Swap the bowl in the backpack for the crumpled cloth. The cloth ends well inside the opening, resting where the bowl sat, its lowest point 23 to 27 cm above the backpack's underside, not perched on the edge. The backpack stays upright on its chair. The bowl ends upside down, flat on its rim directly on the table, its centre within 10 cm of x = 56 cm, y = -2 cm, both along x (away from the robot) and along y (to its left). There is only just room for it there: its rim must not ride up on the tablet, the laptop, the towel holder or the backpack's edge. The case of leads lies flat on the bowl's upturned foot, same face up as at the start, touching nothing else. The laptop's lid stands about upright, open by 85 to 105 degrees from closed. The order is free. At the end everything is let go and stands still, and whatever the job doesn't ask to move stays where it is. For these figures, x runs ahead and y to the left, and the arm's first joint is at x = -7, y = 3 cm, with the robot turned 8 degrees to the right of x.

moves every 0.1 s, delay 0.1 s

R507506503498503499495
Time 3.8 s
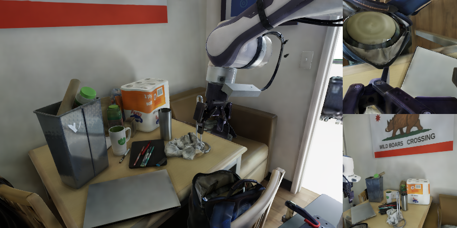C522 R532583405483598487420479444088e609478323

R514512506496506498495
R527524512493513495487
R537533517490518493491
R544539520488521491484
R547542521487522491491
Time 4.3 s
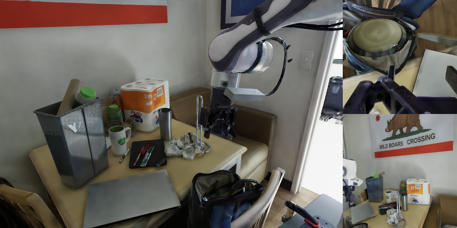C522 R539589408485597483413479455073e607478326

R547542521487522490484
R546540522487522490492
R545539524487522490484
R544538525486522490491
R544539525486522489482
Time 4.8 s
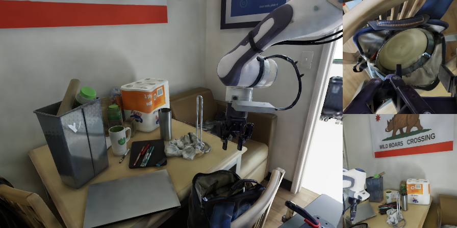C522 R556606414488595472403483484053e601478339

R543539524486522489487
R534545515486521490487
R526550506486521490493
R512548495488518492500
R501545490490515494500
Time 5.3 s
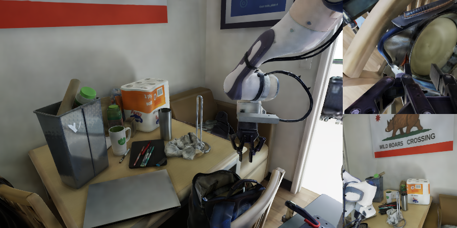C522 R571622418490591460401495512033e595483356

R495534492494511496500
R493525494496509497500
R493513499498506498500
R494505502499504499500
R495500504500503500500
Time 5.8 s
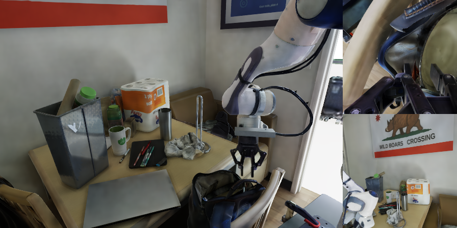C522 R571634413490588453403501522033e591488365

R495499505
R495499504
R495499504
R496499503
R497500502
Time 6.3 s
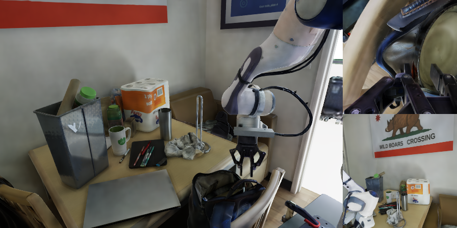C522 R571634414489588454403501524033e591488366

hold
hold
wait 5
R500503498
R500507496
R499514493
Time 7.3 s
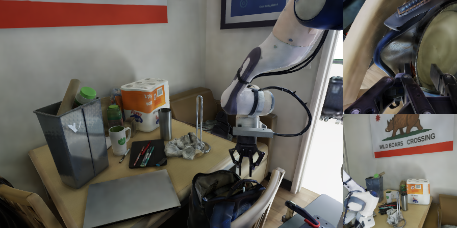C522 R570634414489588454403501525033e591488366

R499521490
R499518491
R500519489
R500517489
R501515489
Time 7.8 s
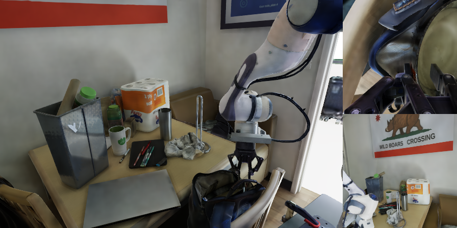C522 R569641412489588453403502526033e589490369

R502511490
R502509491501498501500
R502508492501498501500
R501509492501497502500
R501509491501497502500
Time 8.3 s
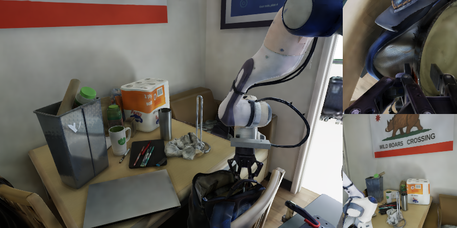C522 R568644411490588453403503526033e587492371

R501510491501498502500
R502509492
R502506493
R503503494
R503501495502498501467
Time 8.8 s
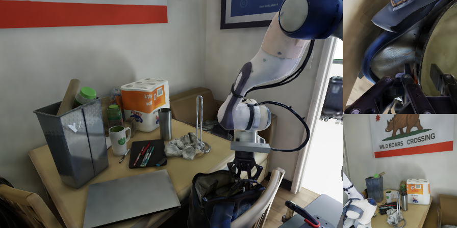C522 R568647409490587453403502526033e587493372

R503500495502498501467
R502499495501498501470
R501498496501499501479
R500497498501500501489
R500496500501500500493
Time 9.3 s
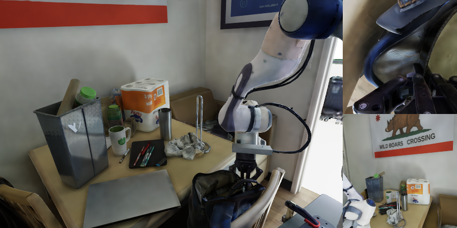C522 R568648408490588453403501524007e587493372

R501497502501501500493
R501497502500501500494
R501498501
R501498501
hold
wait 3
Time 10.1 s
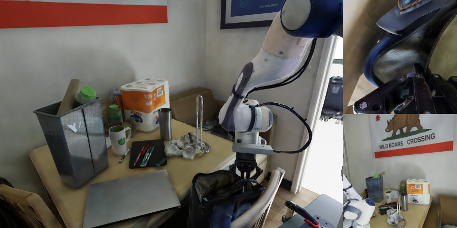C522 R568648408489588454403501524006e587492372

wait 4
R499496500497500498494
R499492501495500497494
R498484502491499494494
R497477504488499491494
R494470507485500489494
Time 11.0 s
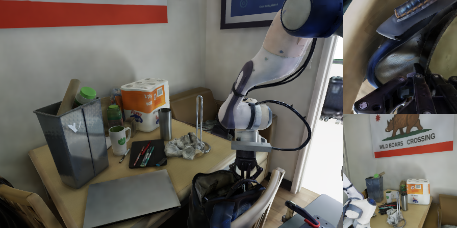C522 R568644407491585448404507527006e587492372

R492467508484501488494
R491462508482502487494
R491460507481503487494
R492454509485500489494
R492450510490498491494
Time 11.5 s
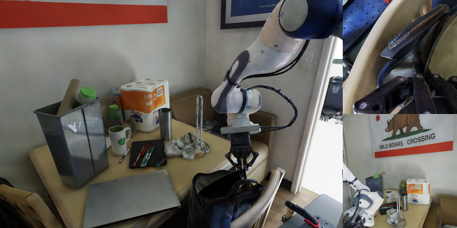C522 R565629407497573432408523530006e586492372

R491442512497494496494
R490433513503491500494
R481439516509487506494
R473447518513485510494
R465471519514483513494
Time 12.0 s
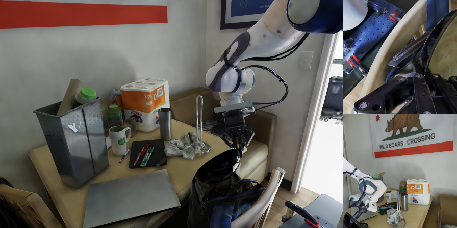C522 R560606413500574433406523525006e588489366

R461493520514482515494
R469507517511485512494
R467517518511486513494
R463521520511486515494
R466519518509489513494
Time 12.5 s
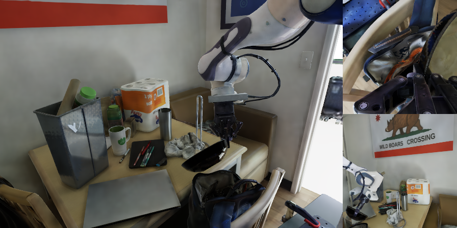C522 R549604419498583445401505511006e588486361

R462521518510488514494
R458522519511487515494
R463519517509488513494
R461520517510488514494
R458521520511487516494
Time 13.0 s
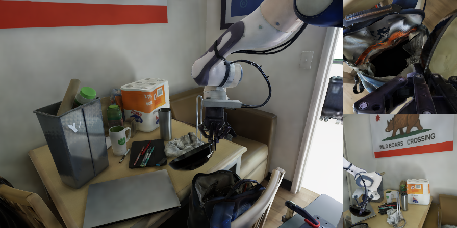C522 R538610424491588454401490499006e586488363

R463518518510488514494
R461519518510488514494
R457520520512487515494
R461518518510488513494
R459519518511488514494
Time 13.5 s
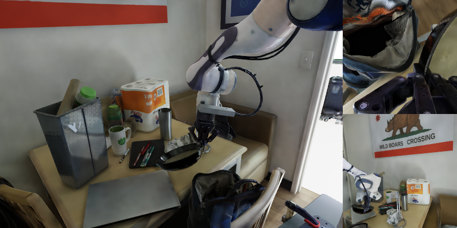C522 R526616431481591464404474485006e583490365

R456520521512487515494
R461518519510489514494
R460522520510489513494
R458525522510488514494
R459525522509489513494
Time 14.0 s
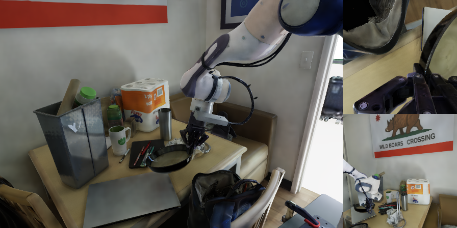C522 R515622435471592472412463471006e580493369

R459531522508490513494
R461535521506491512494
R465534519505492510494
R469533517504493509494
R472530516504494508494
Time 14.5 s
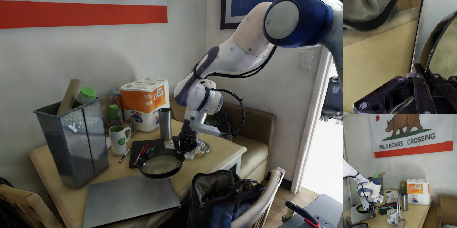C522 R506631439464590475419456462006e576499375

R475525514503495507494
R478521512503496506494
R480517511503497505494
R482515509502498505494
R484513507502498504494
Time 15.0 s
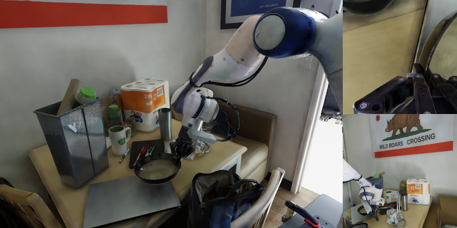C522 R502639442461589475422454458006e574505381

R486514506502498504494
R487514506502498504494
R487514505502498504494
R488512505502498503494
R488510505502498503494
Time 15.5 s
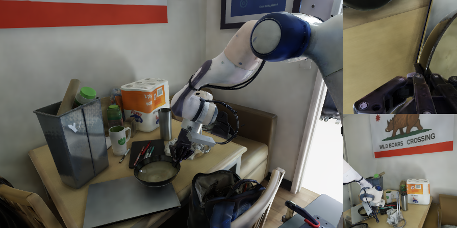C522 R501642442460588475422453458006e573507382

R487507505502498503494
R487505505502498503494
R488505504502498503494
R488505504502498503494
R490505503501498503494
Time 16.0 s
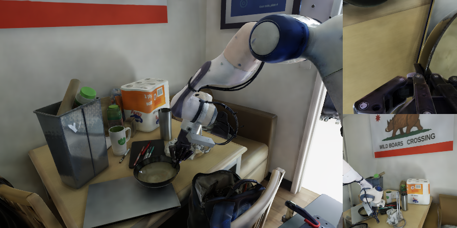C522 R500643443460588475423453457006e573508383

R493504502
R497502502
hold
hold
hold
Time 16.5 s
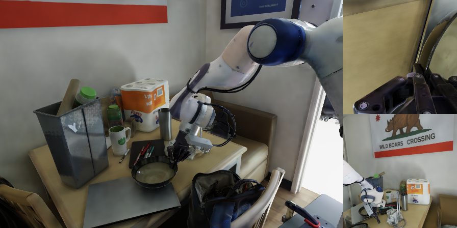C522 R498644444458587476425452456006e572510384

hold
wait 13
R501499499500500499531
R501499499500500499531
R501500499500500499529
R502503498500500499520
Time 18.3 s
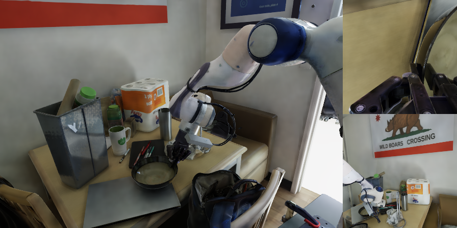C522 R497643444458587476425451455026e572509384

R503506497499501499511
R503507497
R502506498
R501504500
R500503502
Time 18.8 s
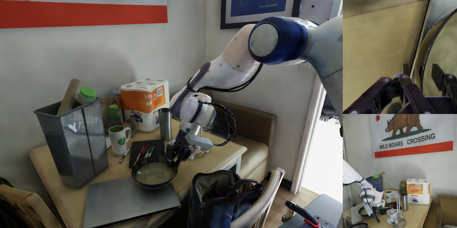C522 R498643443458587475425451456037e572509384

R500503502
R500502503
R500502503
R500502502
R503495504
R506487506
R512473510
R518458513
R524452518503504496507
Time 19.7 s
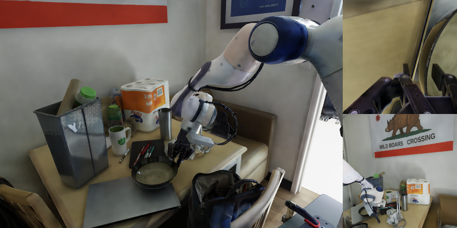C522 R500642445458588476424452457037e573508383

R529451523505509493507
R531459523507513489513
R530468521508515487507
R528475521510516486513
R526479521511517486507
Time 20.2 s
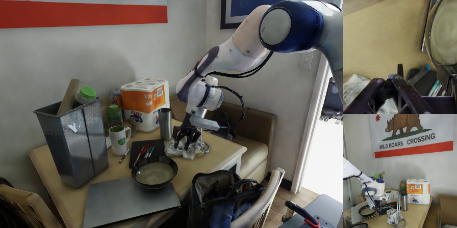C522 R510626458465593491413464467053e576500377

R526480522511517486513
R527480524511518486507
R527479525511518486513
R527479526511518486508
R526479526511518487514
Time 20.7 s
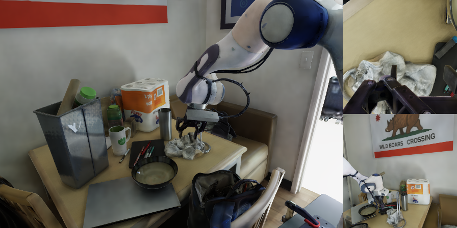C522 R519619469482598511402483487074e573497371

R525480527512518487508
R524491532511516488511
R522502537510515488505
R515517536507510491505
R509530535505505494500
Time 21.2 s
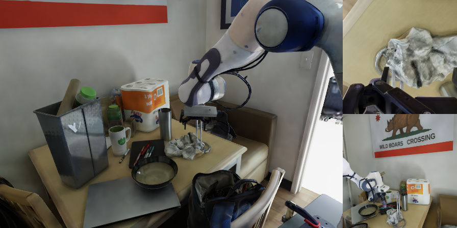C522 R528616479499597524400497507088e569498369

R503532529503502496500
R501528524502500497500
R499517518
R498508514
R497502510
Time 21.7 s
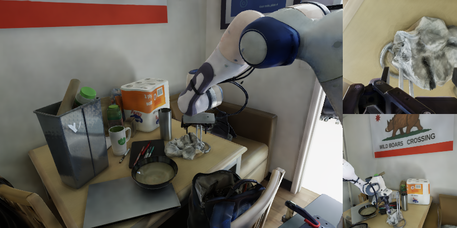C522 R530625485503596526400501509088e564504373

R497500507
R498500506
R498501505
R498502504
R499503503
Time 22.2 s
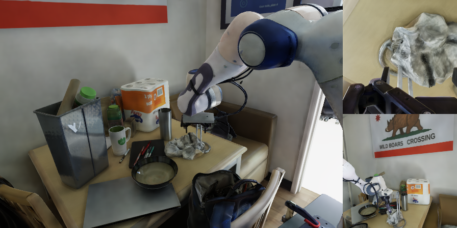C522 R529624487503596527400500510088e564505374

R499502501
hold
hold
hold
hold
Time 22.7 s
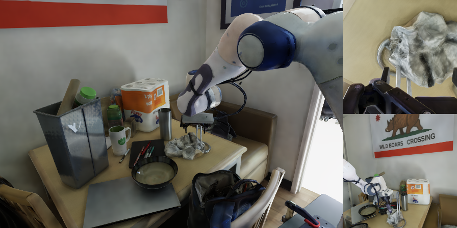C522 R529625487503596527400500509088e564506375

R502499499
R502499499
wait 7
R500505501
R500510503
R500522507
R500533510
R499529511
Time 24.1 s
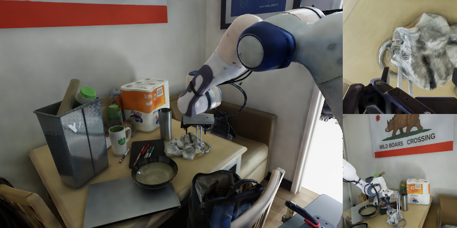C522 R530627487503597526400501509088e564507376

R497531514
R495529515
R494527515503500502500
R494521514503500502500
R494519513502500502500
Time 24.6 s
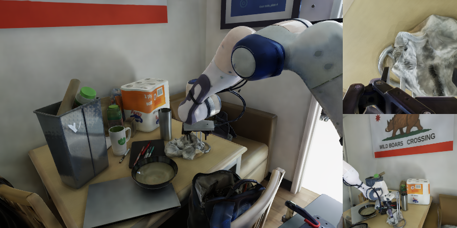C522 R531637489505597525400503508088e562513380

R494517512502500503500
R494516511502500503500
R495515511502500503500
R495515510502500503500
R494515510502501503500
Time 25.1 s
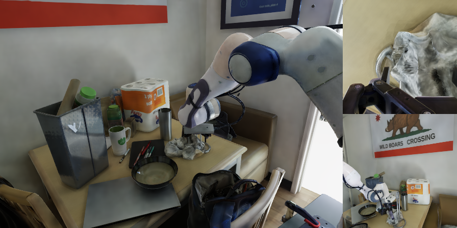C522 R531642491505597525400503508088e562517383

R494515510502501502500
R494513509503501502500
R494510508503501502500
R494508507502501503500
R495506506502501503460
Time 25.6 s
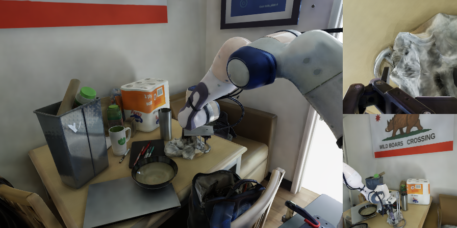C522 R531644492505597525400503508088e561519384

R495505506502501503460
R495505506502501502460
R496505504502500502460
R497504503501500501460
R498503501501500501460
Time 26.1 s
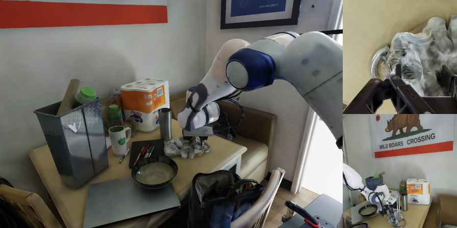C522 R530645493503596526400501508052e561520385

R499501500500500500460
R500499500500500500461
R500499499500500500462
R500500499500500500462
R500500499500500500462
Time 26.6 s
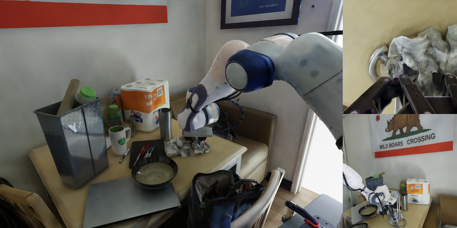C522 R529645494502596527400500509038e561520384

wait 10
R500493496
R499486493
R498472488
R497459482
R500446476499499499490
R503438469497499498490
R507430463495496497490
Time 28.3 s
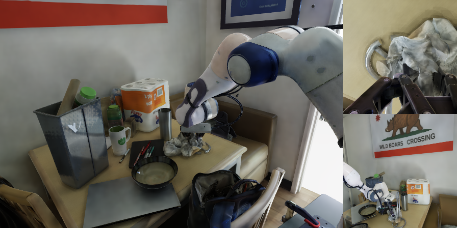C522 R526635491501596529400499507038e562513380

R511424459494493497490
R515422454493491497490
R516443462494493497490
R517445459494493497490
R520459455494492496490
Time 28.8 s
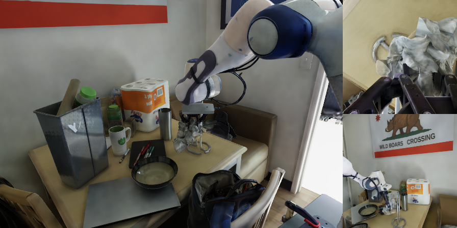C522 R525612482499597524400499499038e569499370

R522466450493490496490
R524471446493490496490
R522479456495492497490
R523485455495492497490
R524491452495492497490
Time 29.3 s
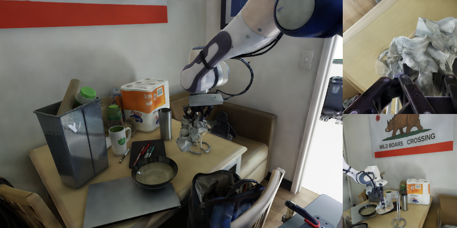C522 R530602468498599516401501487038e578489360

R526494447494491497490
R522493455496492497490
R522492454496492497490
R522491452495491497490
R524492447495490497490
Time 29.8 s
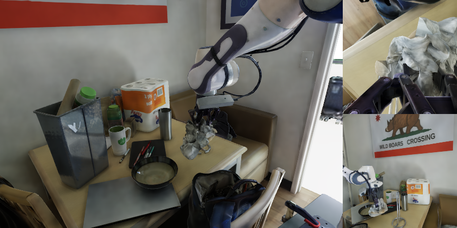C522 R535603454499599510403502477038e585484354

R521492456496492498490
R522492455496492498490
R523492453495491498490
R524492449495490498490
R520492458496492498490
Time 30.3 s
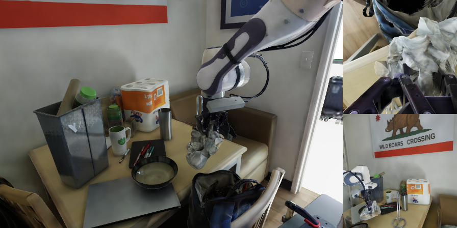C522 R541603439499600504406501466038e593481347

R520496457496492498490
R521501455496492499490
R523505452495491499490
R520516457495492500490
R517525464496493502490
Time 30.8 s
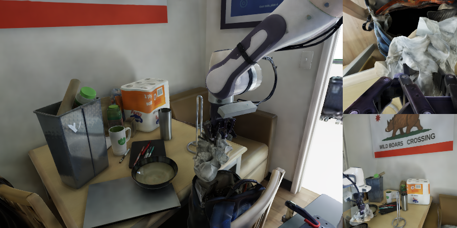C522 R546606424500600497410499456038e599479342

R512528472497495503490
R507535482497497505490
R504540490497499506490
R502540497498500505490
R502544500498500504490
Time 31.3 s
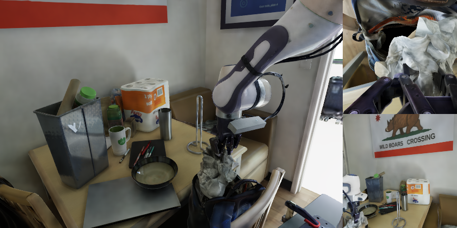C522 R548620416493599492412490453038e597479344

R500546502499500504490
R500540502
R501542502
R501543502503501499490
R506542504506502493490
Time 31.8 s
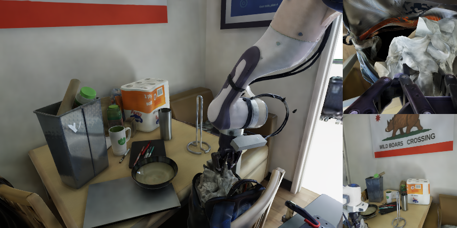C522 R549636416489599491413486453038e585484352

R511539506508502489490
R510528505507502490490
R511522507507503490490
R512516508507503490490
R513513508507503490490
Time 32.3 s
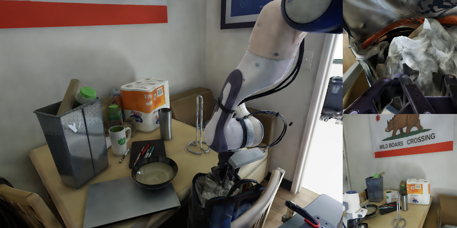C522 R553647417501600499411500454038e574489357

R511510506506502492490
R509508505505502493490
R509507505505501493490
R509505505505501494490
R509505505505501494490
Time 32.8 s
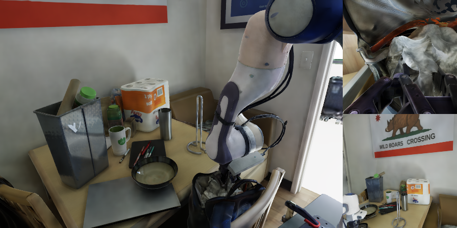C522 R556651418509599505411510455038e568492357

R509505504504501494490
R508505504504501494490
R506503504503501496490
R503501504503501497490
R502499504502501498490
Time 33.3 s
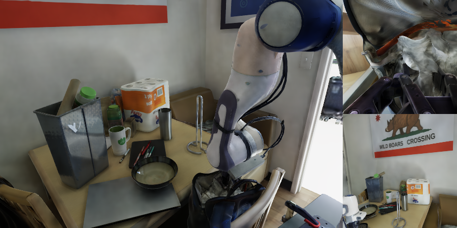C522 R558653419514599507412516455037e563494356

R501497504
R501497504
R500497503
R500498502
R499498501
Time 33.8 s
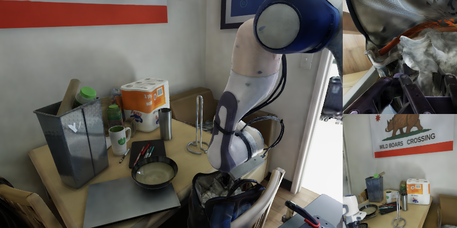C522 R559653419515598508412518456037e563495355

hold
hold
hold
hold
hold
R500500500500500501520
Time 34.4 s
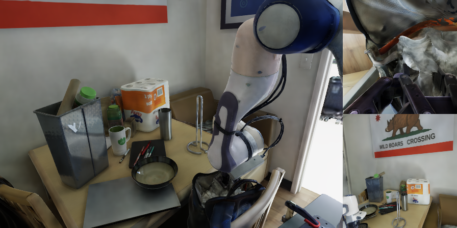C522 R559653420516598509412518456037e563495355

R500500500500500501520
R500500500500500501520
R500500500500500500513
hold
hold
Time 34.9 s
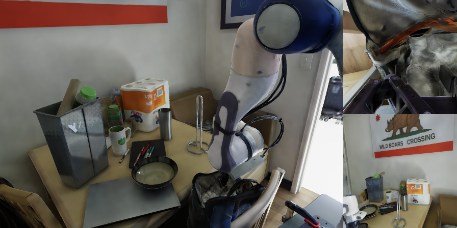C522 R559653420516598509412518456058e563495355

hold
hold
hold
hold
hold
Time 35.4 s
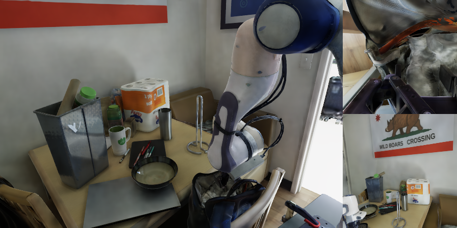C522 R559653420516598509412518456058e564493354

hold
R499492499
R497484498
R494466496
R491451490
R485437483
R481429476497500502500
R466438472497497502500
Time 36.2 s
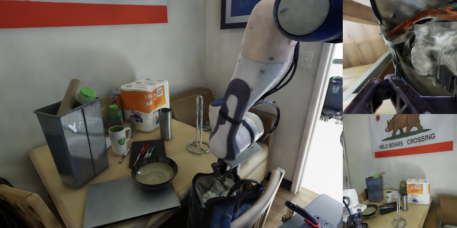C522 R556638423519597513413523456058e570488347

R452451470497495502500
R438469473498492499495
R431479483502489496495
R427486491505487492495
R425492495506487490500
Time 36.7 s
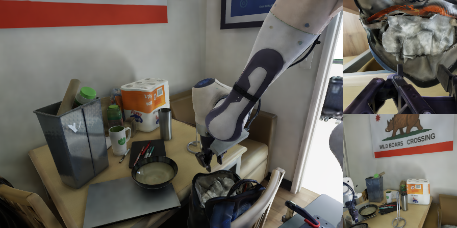C522 R534621414515598515419521445052e584482341

R425495498507487489500
R425497501507486488500
R425498501507485488495
R424498501506485489495
R424498500506485489494
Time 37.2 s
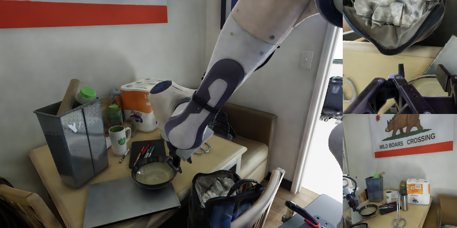C522 R508619411520595525430532436048e568487334

R423498500506485489500
R422499500506485489500
R422500499505485489500
R427512500504487490500
R432523500504488491500
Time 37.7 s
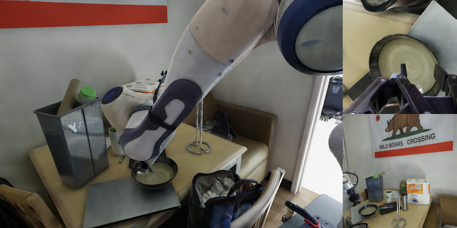C522 R477615409522590539448544427044e550499328

R454538502502492493500
R472548503501495494500
R487545503499497495500
R491538502499498497500
R491524500
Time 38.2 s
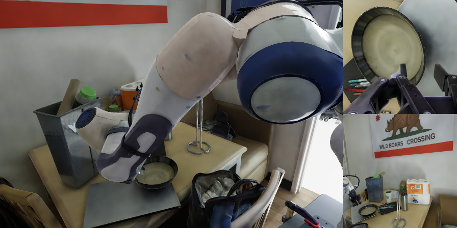C522 R468626410525587543455550426044e540510327

R491515498
R491509496
R492507495497499500500
R493508495497499500500
R494508495497499500500
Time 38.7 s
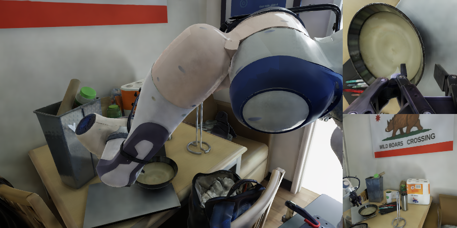C522 R467629411525587543456550426044e538513328

R496508496
R497506498
R498503499
hold
hold
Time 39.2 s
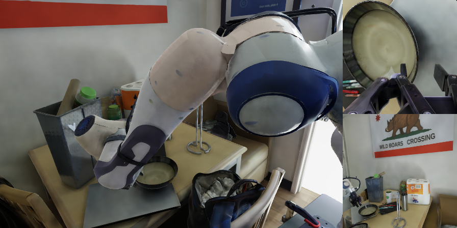C522 R466631410525587542457549424044e537514328

hold
hold
R502499500
R502499500
R502499500
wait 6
R501503501
R502506502
R504513506
R505520509
R505524510
R503525510
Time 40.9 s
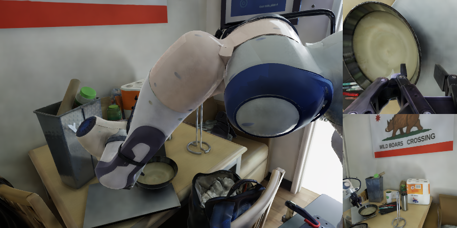C522 R468634412526587541457549424044e536515329

R500523509
R498517507
R497514506
R496512505
R496513506
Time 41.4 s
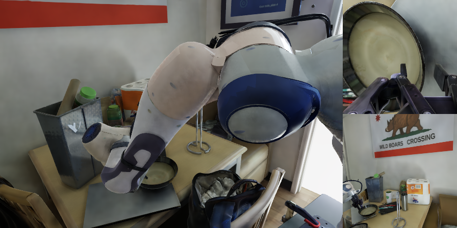C522 R469639414527587541457549424044e534518331

R496514506
R496514507
R496513506
R495510505
R494508504
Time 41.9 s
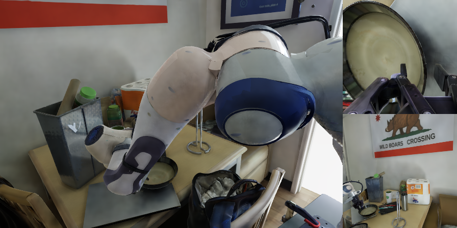C522 R470641415527587541457549424044e534519332

R494506503501499502460
R493505503501499502460
R495505503501499501460
R496504502500499501469
R498502501500500501478
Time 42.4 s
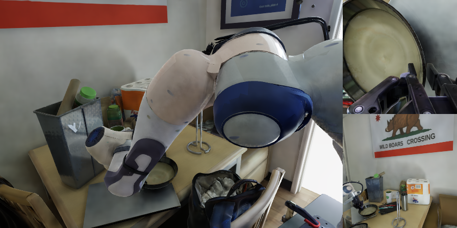C522 R469643416525587542457549424012e533520332

R499501501500500500488
R500498501500500500493
R500498501500500500493
R500498501500500500493
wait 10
R500492500
R500485500
R502471502494502504493
R505458504489504507493
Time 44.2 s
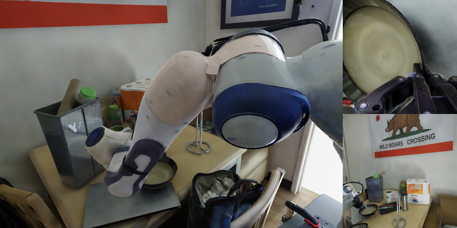C522 R468642416524588542456548424007e534519333

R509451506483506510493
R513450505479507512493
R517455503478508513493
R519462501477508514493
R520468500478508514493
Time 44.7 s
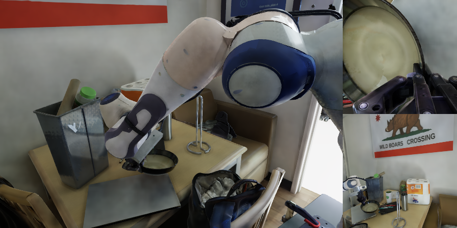C522 R469626424512597520444523420007e543509344

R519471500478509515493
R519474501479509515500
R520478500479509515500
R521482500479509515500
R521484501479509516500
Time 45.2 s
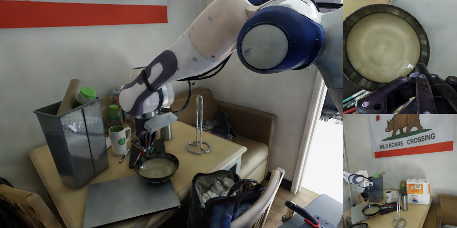C522 R474615431492600495434491426000e553502354

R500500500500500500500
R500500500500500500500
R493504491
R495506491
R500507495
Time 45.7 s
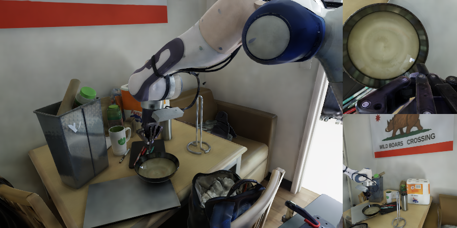C522 R475612433486599490434483426000e556500357

R501507495
R501507495
R500510493501502497500e496502497
R499518487504500492500e489505492
R497527479509497485500e480510484
R494534472515493478500e470515474
R490536468522491475500e463520464
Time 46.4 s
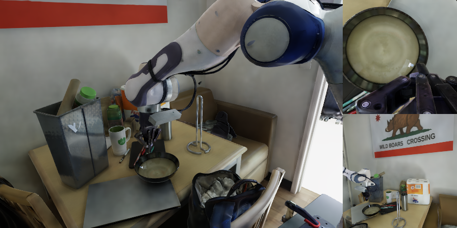C522 R474616429497600495435494424000e553502353

R486533470527489474500e460523456
R482525475531488477500e462525452
R479516483531488481500e467525453
R479507490528489486500e474522459
R484502498522492491500e481518470
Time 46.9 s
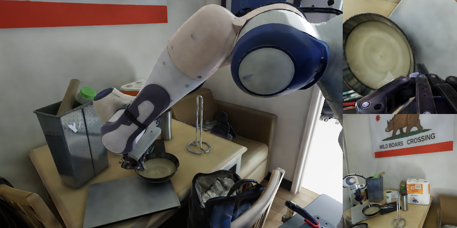C522 R467625415523593530452537421000e543508340

R491499506514496495500e489512483
R497498510508498498500
R500498512505500499500
R501498510504500499500
R500499507503500499500
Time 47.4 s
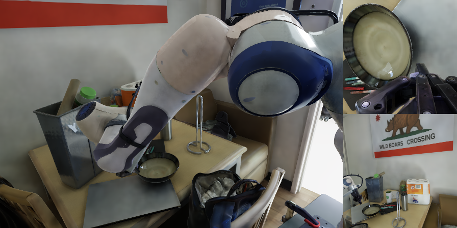C522 R465624415525588540456547423000e539511334

R500501504503499499500
R499501503
R499501502
hold
hold
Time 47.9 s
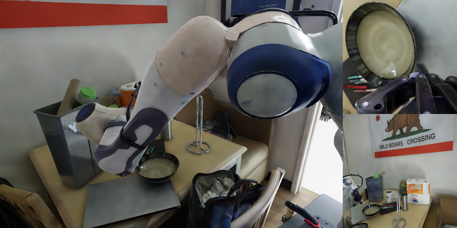C522 R465624416525587542457549424000e539511334

hold
hold
hold
R502504501500500500540
R503507502500500500540
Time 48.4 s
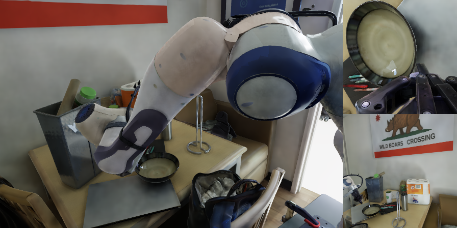C522 R465624416525587542457549424001e538512334

R505514505500500500537
R507520508499500500528
R509526510499501500519
R510530512499501500510
R510530512
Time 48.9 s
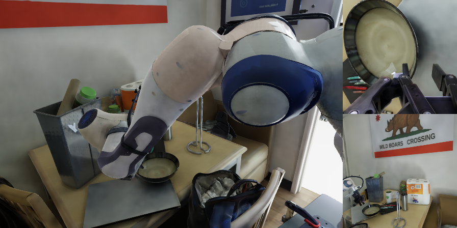C522 R467630419526586544458551425040e537515335

R509528510
R507523508497501501500
R505516504497501502500
R503514502497501502500
R503512500496501502500
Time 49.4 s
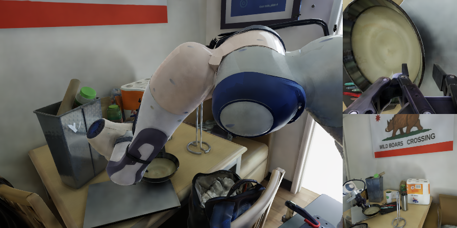C522 R469638424526586545458552425040e534519336

R503513499496501502500
R503513499496501502500
R504514499496501501500
R504514499496501501500
R503512499496501501500
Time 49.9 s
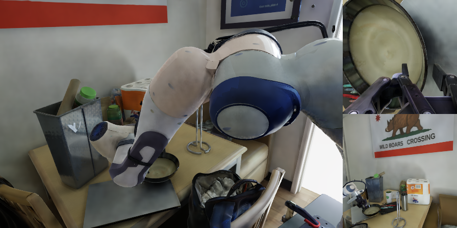C522 R470641425526585545458552425040e533520337

R501509498496501502500
R500507497496501502500
R500505496496501502460
R500505495496501502460
R500505495496501502463
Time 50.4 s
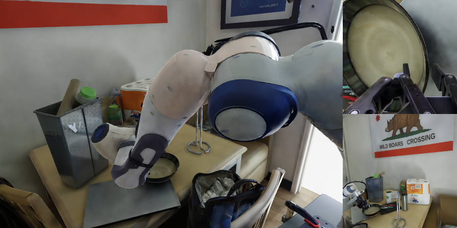C522 R470642426526586545458552425027e533521338

R501504496496501501473
R501502497497501501482
R500499498498500500491
R501498499499500500493
R501498499499500500493
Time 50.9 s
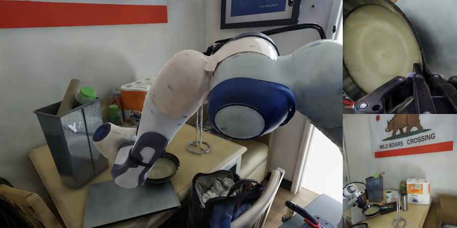C522 R470643425525587542456549424007e533521339

R501498499500500500493
R501498498
R501498498
R501498498
R501498498
R501498498
R501498499
R501498499
R501498499
R501499500
R501499500
R501499500
R501499501
R501499501
R501499501
R501499501
R501492501
R501485502500500500493
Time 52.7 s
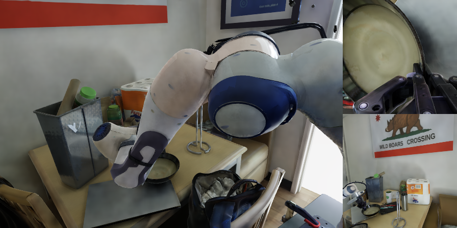C522 R470643424525588542457548424007e534520339

R502471503494502503493
R503458505489503506493
R506453507483505510493
R507453508479506513493
R510459508478507514493
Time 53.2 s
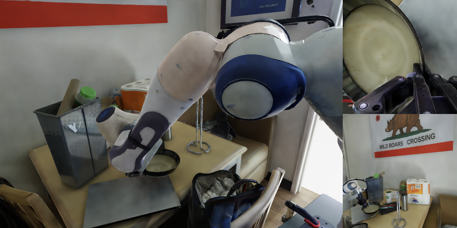C522 R470634426520592533450538422007e539514342

R510464508478507515493
R509469508478507515493
R508472509479507516493
R508474510480508517493
R508474512480508517493
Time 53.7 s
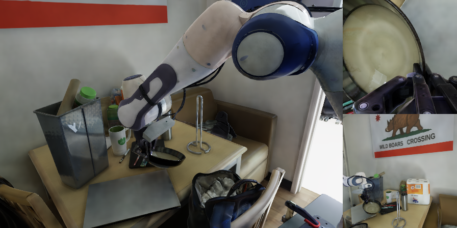C522 R476621431502600503436504423007e551503354

R509474513481508518493
R509474514481508518493
R510475516482508519493
R511476517482508520493
R512477518483509521493
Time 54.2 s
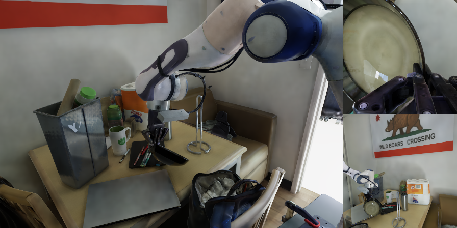C522 R481613436480596480430472434007e560500362

R512477519484509521493
R513478519484509521493
R513479519485509522493
R514481519485509523493
R516482519486509523493
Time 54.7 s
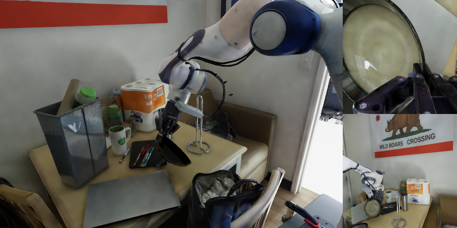C522 R489608442455582466433443451007e569499370

R517484520486508524493
R518485521487508524493
R517488522487509525493
R517491524487509525493
R517496523487508525493
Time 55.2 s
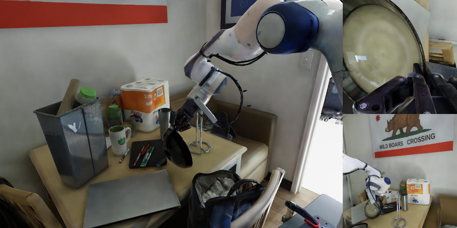C522 R497604446434563459446422468007e576500377

R517499524488507526493
R516502523488506526493
R515504524489505525493
R513505524490504524493
R510505525492504523493
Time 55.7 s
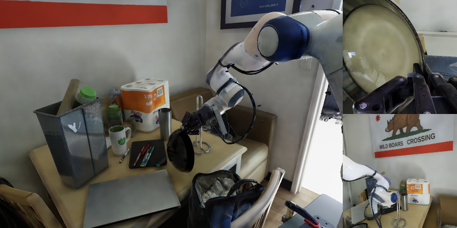C522 R506606450416533457470406486007e583508388

R509507525492503522493
R509509525492503522493
R509512525492502522493
R510515525492502522493
R511518525492502522493
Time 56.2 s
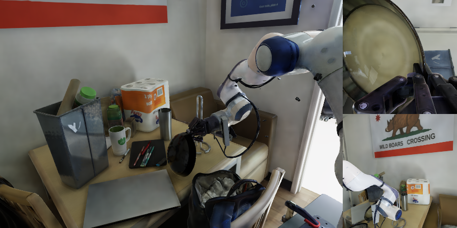C522 R511611452411510456490401497007e587520397

R511519525492502522493
R508512522495502518493
R504509520497502513493
R507508520501502505493
R511509521503502500493
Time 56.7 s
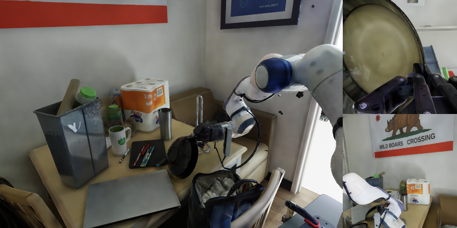C522 R514615455410493457505400505007e591533404

R517513522505502495514
R522517523506502492513
R525524522508501487529
R524527519509501484520
R519529516510501481532
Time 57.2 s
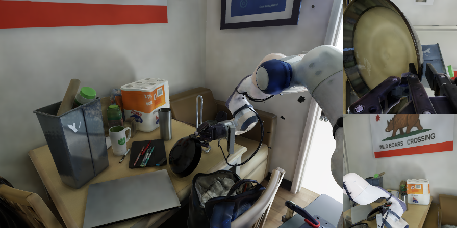C522 R521619460410504457496400498025e591532404

R514531514510500479526
R510537510511500477532
R508542507511501475523
R506543504510501478526
R504540501508501482517
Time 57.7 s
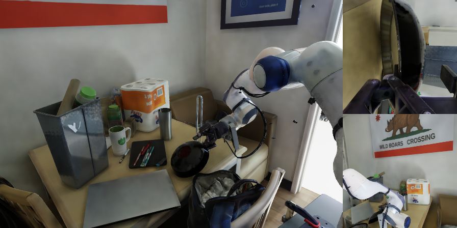C522 R525629464414531459472405486065e588529402

R504535500506501486509
R505528501504501490500
R506524501503501492510
R506520503503501494510
R506519503502501495508
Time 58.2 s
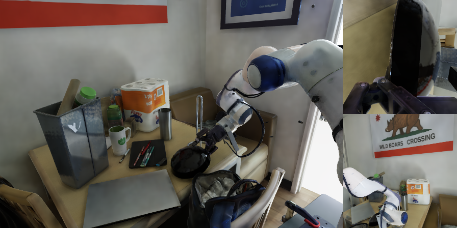C522 R525639463420546461458411480088e583527400

R507519504502501496500
R506519504502501496500
R506520504502501496500
R506521504502501496500
R505519504502500496500
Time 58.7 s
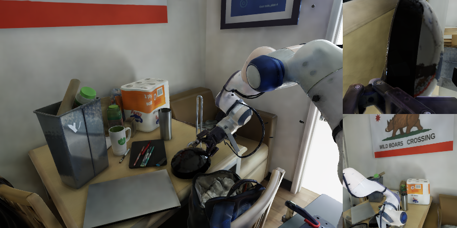C522 R526641463421549463456413479088e582527400

R505516504502500497500
R504514504
R504513504
R504513504
R504513504
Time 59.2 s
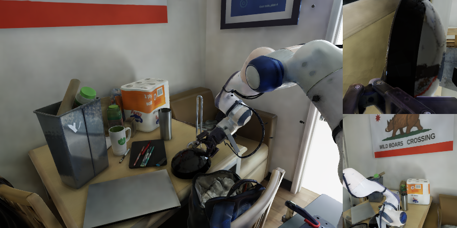C522 R526643463422550463454414479088e582528400

R503511503
R502508503
R501504504
R499500504
R499499504
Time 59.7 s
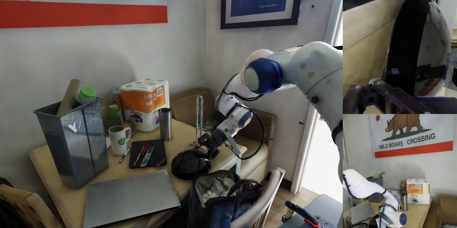C522 R527646464423552463453415478088e581529400

R499498503
R499499502
hold
hold
hold
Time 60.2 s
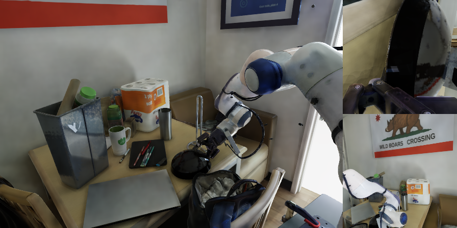C522 R527646465423552464453415477088e581529400

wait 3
R503499501
R507499503
R515499506
R521498509
R526498511
R528497511
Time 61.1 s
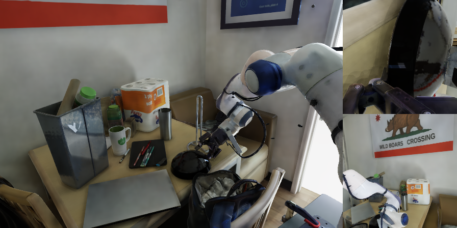C522 R530646467423553464452415477088e582530401

R527486511498503498500
R524474510498506494500
R516462506498510489500
R508452500497514485500
R496455493498516481494
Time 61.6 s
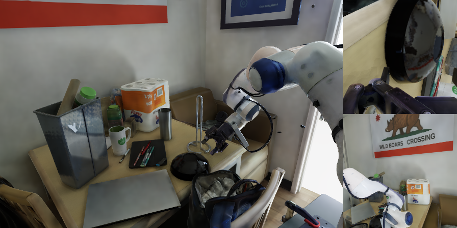C522 R539638474424558470444419483088e583525399

R486462486498518480494
R478472481497518479490
R476481478497518479495
R477486478497518479491
R478488480497519479495
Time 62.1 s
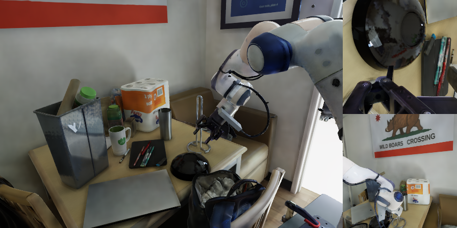C522 R529626474436575483424435500076e575510386

R480488482498519480490
R480487483498519480494
R480488484498519480491
R479489486498519480495
R477493487498519480491
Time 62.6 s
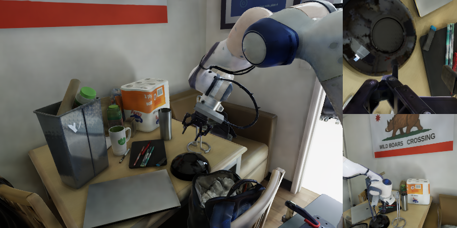C522 R516621471455589494412457521061e566504374

R476496489498519480495
R472502492498518480491
R468506497499518480495
R462518501499518480491
R457529503499518479500
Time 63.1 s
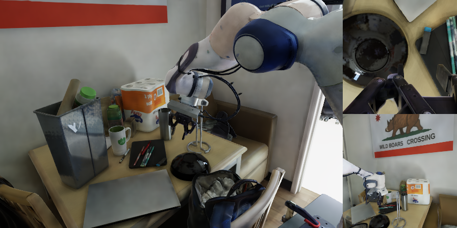C522 R502618466476597499412479543050e556507367

R453540503498517479493
R451546505498517478500
R465550508499512483500
R480550511500508488500
R496543511500504493500
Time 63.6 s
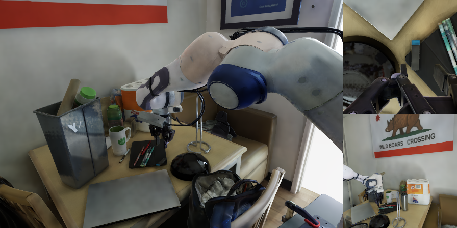C522 R484631463496600500419497559043e543522367

R504532510500502495500
R506517509
R505507507
R504503505
R504502503
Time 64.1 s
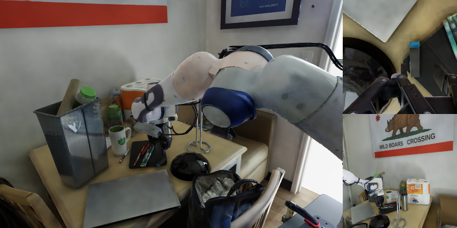C522 R484639465500600501420499560043e540531369

R505503502
R506504501
R505504501
R503503501
R500502500
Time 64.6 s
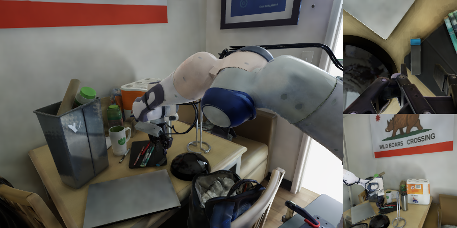C522 R485639466501600500421500561043e540531369

R499501499
R498500499
R499500499
hold
hold
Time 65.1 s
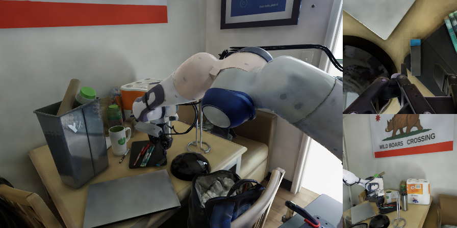C522 R485639466500600500420501560043e540532370

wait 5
R500505499
R501510499500498500500
R501519499500497500500
R502527500500495500500
R501531502501495501500
R500532504502495501500
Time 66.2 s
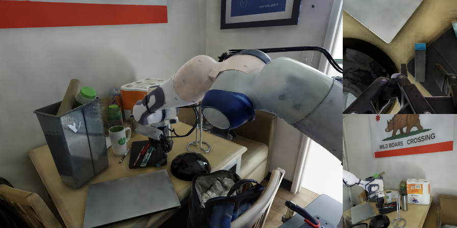C522 R486645464501600497419503558043e540534371

R498526505502496501500
R497520506502497502500
R496513506502498502500
R495509506502499502500
R495505506502499502500
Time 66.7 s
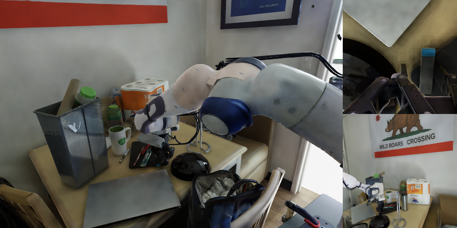C522 R486653464502600497417503556043e539538372

R495503505502499502500
R496503505502499502500
R497503505
R497503505
R497503504
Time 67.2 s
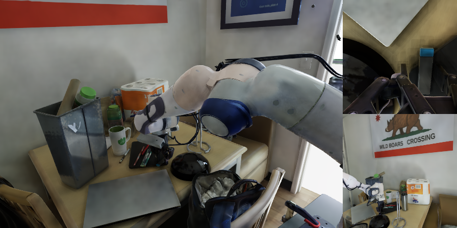C522 R486653465502600499417502556043e539539372

R497503502
R498502501
R499502500
R500502500
R500502500
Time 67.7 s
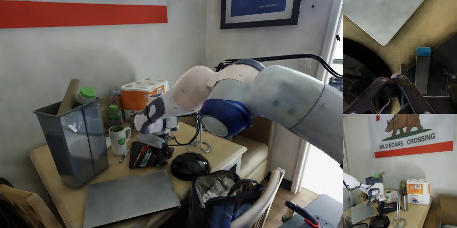C522 R485653466500600499417501555043e539539372

R500502500
R501502500500500500460
R501502500500500500460
R501502499500500500460
R502501498500500500469
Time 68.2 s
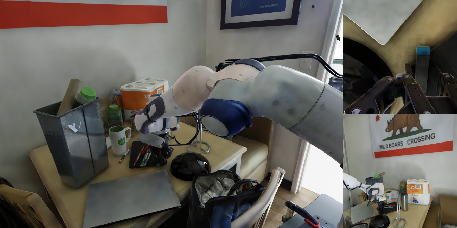C522 R485653466500600499417500555026e539539372

R502502497500500500479
R503499497500500499483
R503499497500500499483
R503499497500500499483
R503499497
R503499497
R503499496
R503499497
R503494496
R503489496
R506475496
R508461495
R519446492
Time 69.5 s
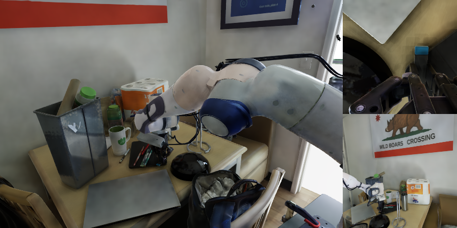C522 R485650467499600500417499555017e540536372

R531436485
R545445478497500498490
R554458471496500498490
R555472468496500498490
R557483468497500498490
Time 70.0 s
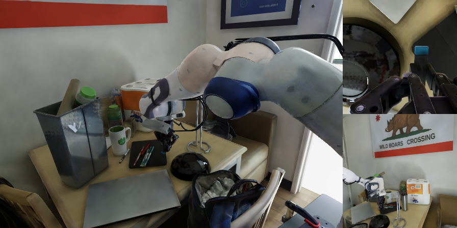C522 R493636468499600501417498555017e543525368

R557489469
R554491470
R551493471
R545493473
R538493474
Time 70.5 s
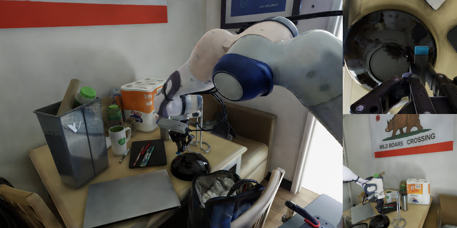C522 R512635463500600500417500556017e547514364

R531493477
R521496480
R514499483
R509501485
R505503486
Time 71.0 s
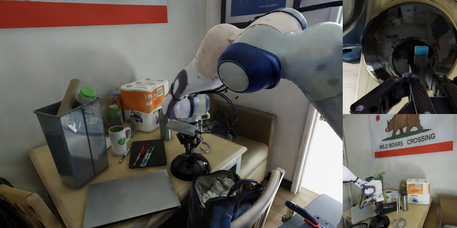C522 R519637460500600500417500556017e549511363

R503501488
R502502489
R502503491
R502505492
R502504493
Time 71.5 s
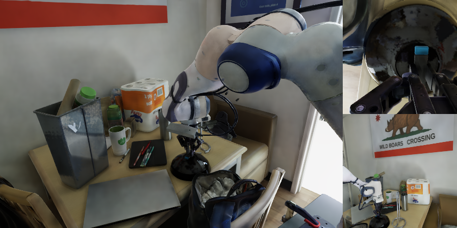C522 R519639459501600500417501555017e549511363

R502502493
R502499494
R502498494
R501497494
R502497494
R501497494
R501497494
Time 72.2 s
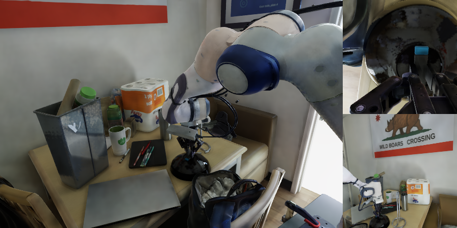C522 R520640458501600500417501555017e548512363

R500496495
R500496496
R500496497
R500498498
hold
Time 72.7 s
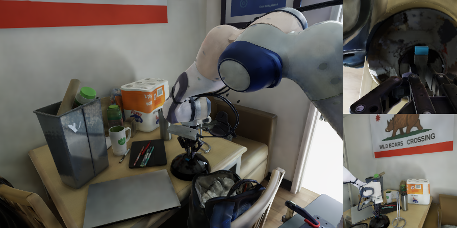C522 R520639457500600499417500555017e549511363

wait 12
R500502505
R499503508
R499504508
R499505508
R498504507
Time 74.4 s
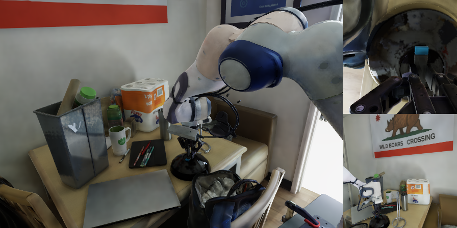C522 R520640457500600499417500555017e549510363

R498503507
R498501507
R498501507
R498500506
R498501505
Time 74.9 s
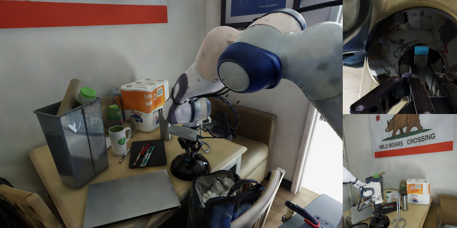C522 R520640458501600500417500555017e549511363

R498501503
R498501501
hold
R499500498
R500500497
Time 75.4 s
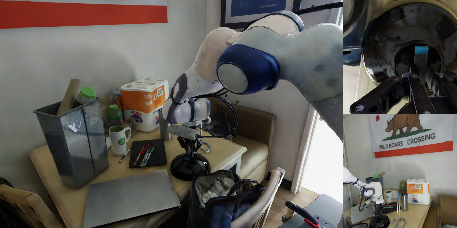C522 R520640459500600500417500555017e549512364

R500500497
R500500498
R500500498
hold
hold
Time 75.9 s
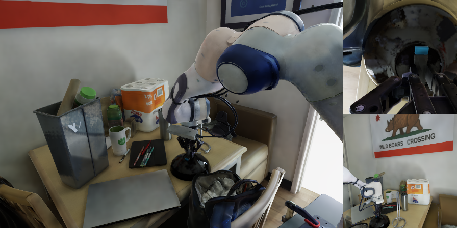C522 R520640459500600500417501555017e549512364

R500500499500500500520
R500500499500500500520
R500500499500500500520
R500500500500500500512
hold
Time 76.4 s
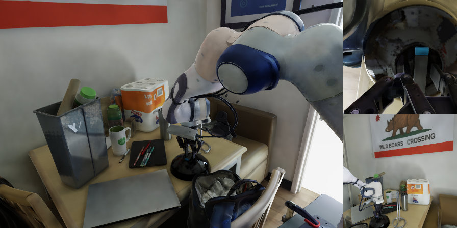C522 R519641459500600499417501555035e549512364

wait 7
R501491500
R501482500
R495468494501502501500
R489455486502504502500
R475461466505509504510
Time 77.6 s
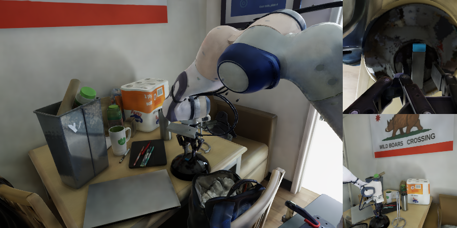C522 R518636460499600501417499556037e549510361

R466473448507513505510
R461487435509515505514
R460496431511517506507
R461499432511518507512
R463498434511518507507
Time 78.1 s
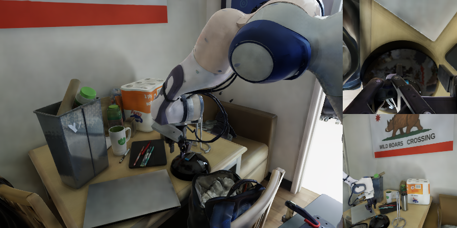C522 R500630441493599512428487568056e549503347

R465496437511518508512
R464495439511519508507
R464494440511519509513
R463495442512519509508
R463496445512518508513
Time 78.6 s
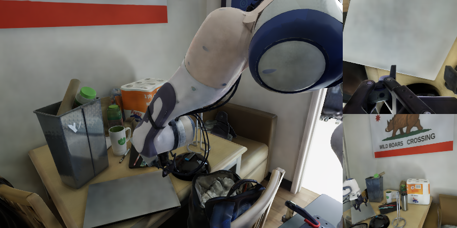C522 R482630416487596525447472580076e546503327

R462498448513518507507
R462505454514518507510
R463511459514517507500
R466523470513514506500
R467531480512511505500
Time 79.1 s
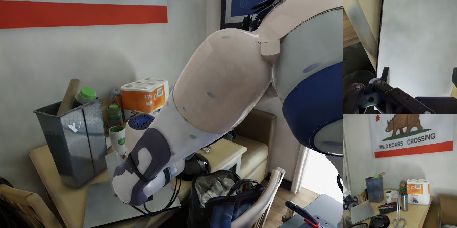C522 R469634396487592536464461585088e543510308

R471535490511509505500
R473537494509507505500
R479532499507505504500
R483526502505503504500
R487518505504502504500
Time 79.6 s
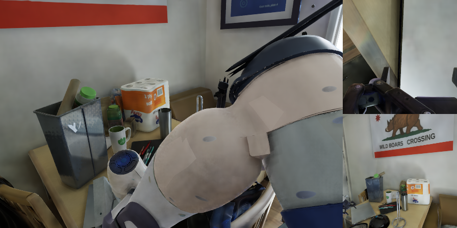C522 R462648389489588545473453584088e537526297

R489513506502501504500
R490508505501501504500
R490505504501501503500
R490501503501500503500
R492500501501500503500
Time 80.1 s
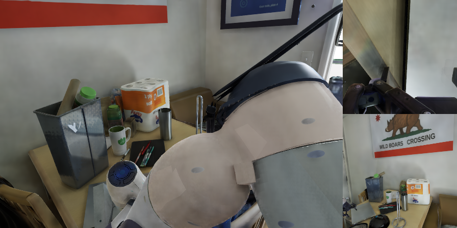C522 R460653391489587547475451584088e534532297

R493500501501500503500
R494500501
R494500501
R494500501
R495501500
R496501500
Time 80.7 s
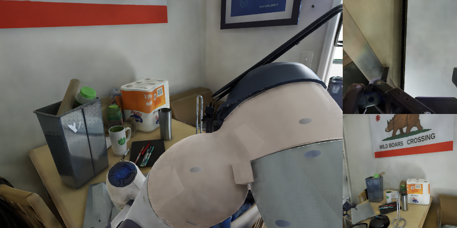C522 R459653391487587548475451583088e534532297

R497501500
R496500500
R497500501
R498500503
R498500506
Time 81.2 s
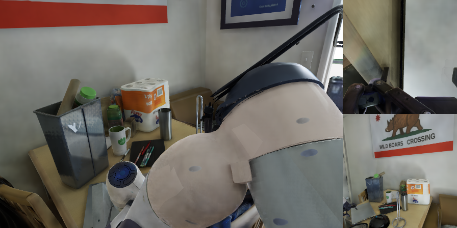C522 R458653391486587548476450583088e534532298

R498500507
R498500508
R499500508
R499500508
R499500507
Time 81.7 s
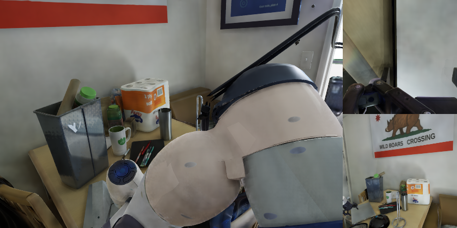C522 R458653394486587548477450584088e533533299

R499500507
R499500506
R499500506
R499500506
R499500506
R499500506
R499500506
R499500506
R499500506
R499495506
R499489506
R499484507
R499478507
R499469507
R499460508
R498449510
R499441512
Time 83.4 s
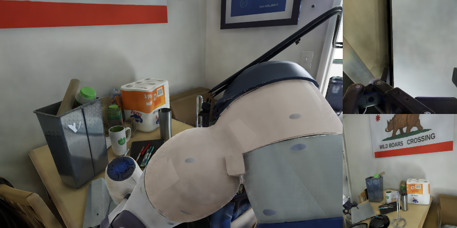C522 R457650394487587547477451584088e534531299

R499436515
R501434518
R502434522
R502434526
R501435532
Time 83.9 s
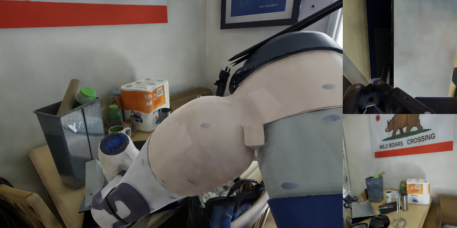C522 R454632398486587547477451584088e537524299

R500436536
R499440542
R498444546
R496452550
R495457552500499497500
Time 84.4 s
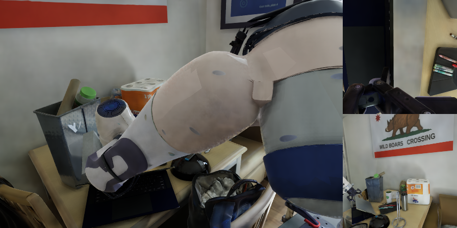C522 R451614410485586548478449583088e539518305

R495463552500499497500
R494466551500499497500
R496474538500498497500
R495478537499498496500
R494480537499498496500
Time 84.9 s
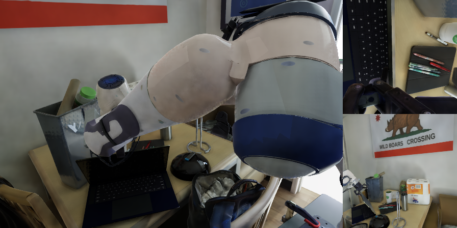C522 R448604427484586548479449584088e536517316

R495484530500498496500
R494485534501498496500
R493487537501498496500
R492489539501498496500
R491491540501499496500
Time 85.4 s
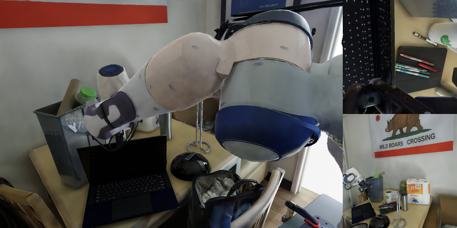C522 R445600438484587547479450584088e534519324

R492494536501499496500
R493496531501498496500
R494497523501498496500
R496498516500498496500
R498498508500498496500
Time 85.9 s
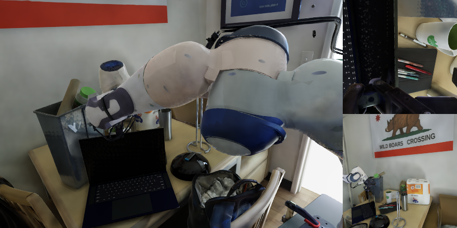C522 R442599451484586548480450584088e531524334

R499498502500498496500
R501496494500498496500
R503494488500498496500
R507486478500498496500
R510479469500498496500
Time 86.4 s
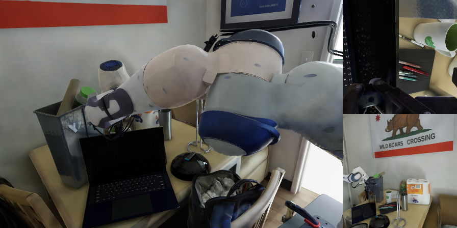C522 R441599452484586548479449584088e531524335

R516469458500499496500
R522463449499500496500
R525465449497500496500
R527470452496501497500
R526482465496501497500
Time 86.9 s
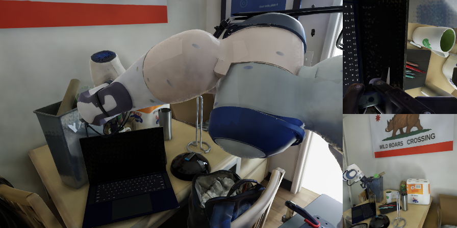C522 R440588441484585551477447581088e534519326

R524491477496501497500
R522498486497502496500
R519499490497502496500
R517498491498501497500
R515497490498501497500
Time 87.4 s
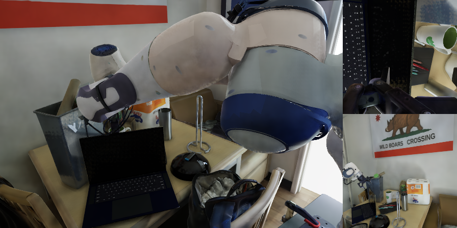C522 R444585436485586549477448582088e537514321

R512496490498501498500
R508497491
R504498495
R502499498
hold
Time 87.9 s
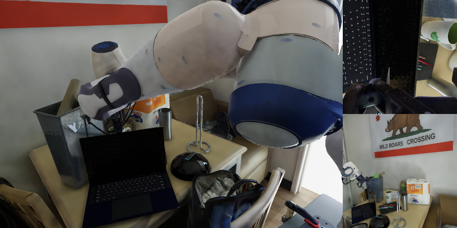C522 R447584433486587548476450584088e539512320

R499500502
R498500502
R498500502
R498500502
R498500502
R498500502
R498500502
R498500502
R498500502
R498500502
R498500502
R498500502
R498500502
R498500502
R498500502
R499500502
R499500502
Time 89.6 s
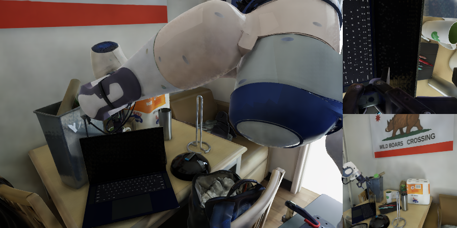C522 R447585433487587548476450583088e539512320

hold
hold
hold
hold
hold
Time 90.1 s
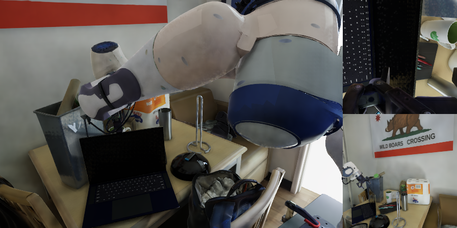C522 R447584434487587548476450583088e538512320

hold
hold
hold
hold
hold
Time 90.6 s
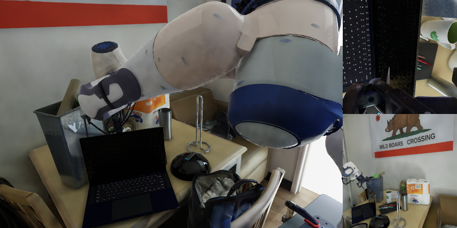C522 R447584434487587548476450583088e538512320

hold
hold
hold
hold
hold
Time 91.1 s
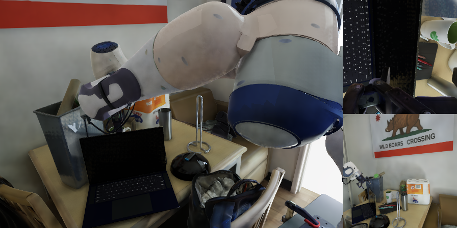C522 R447584434487587548476450583088e538512320

done
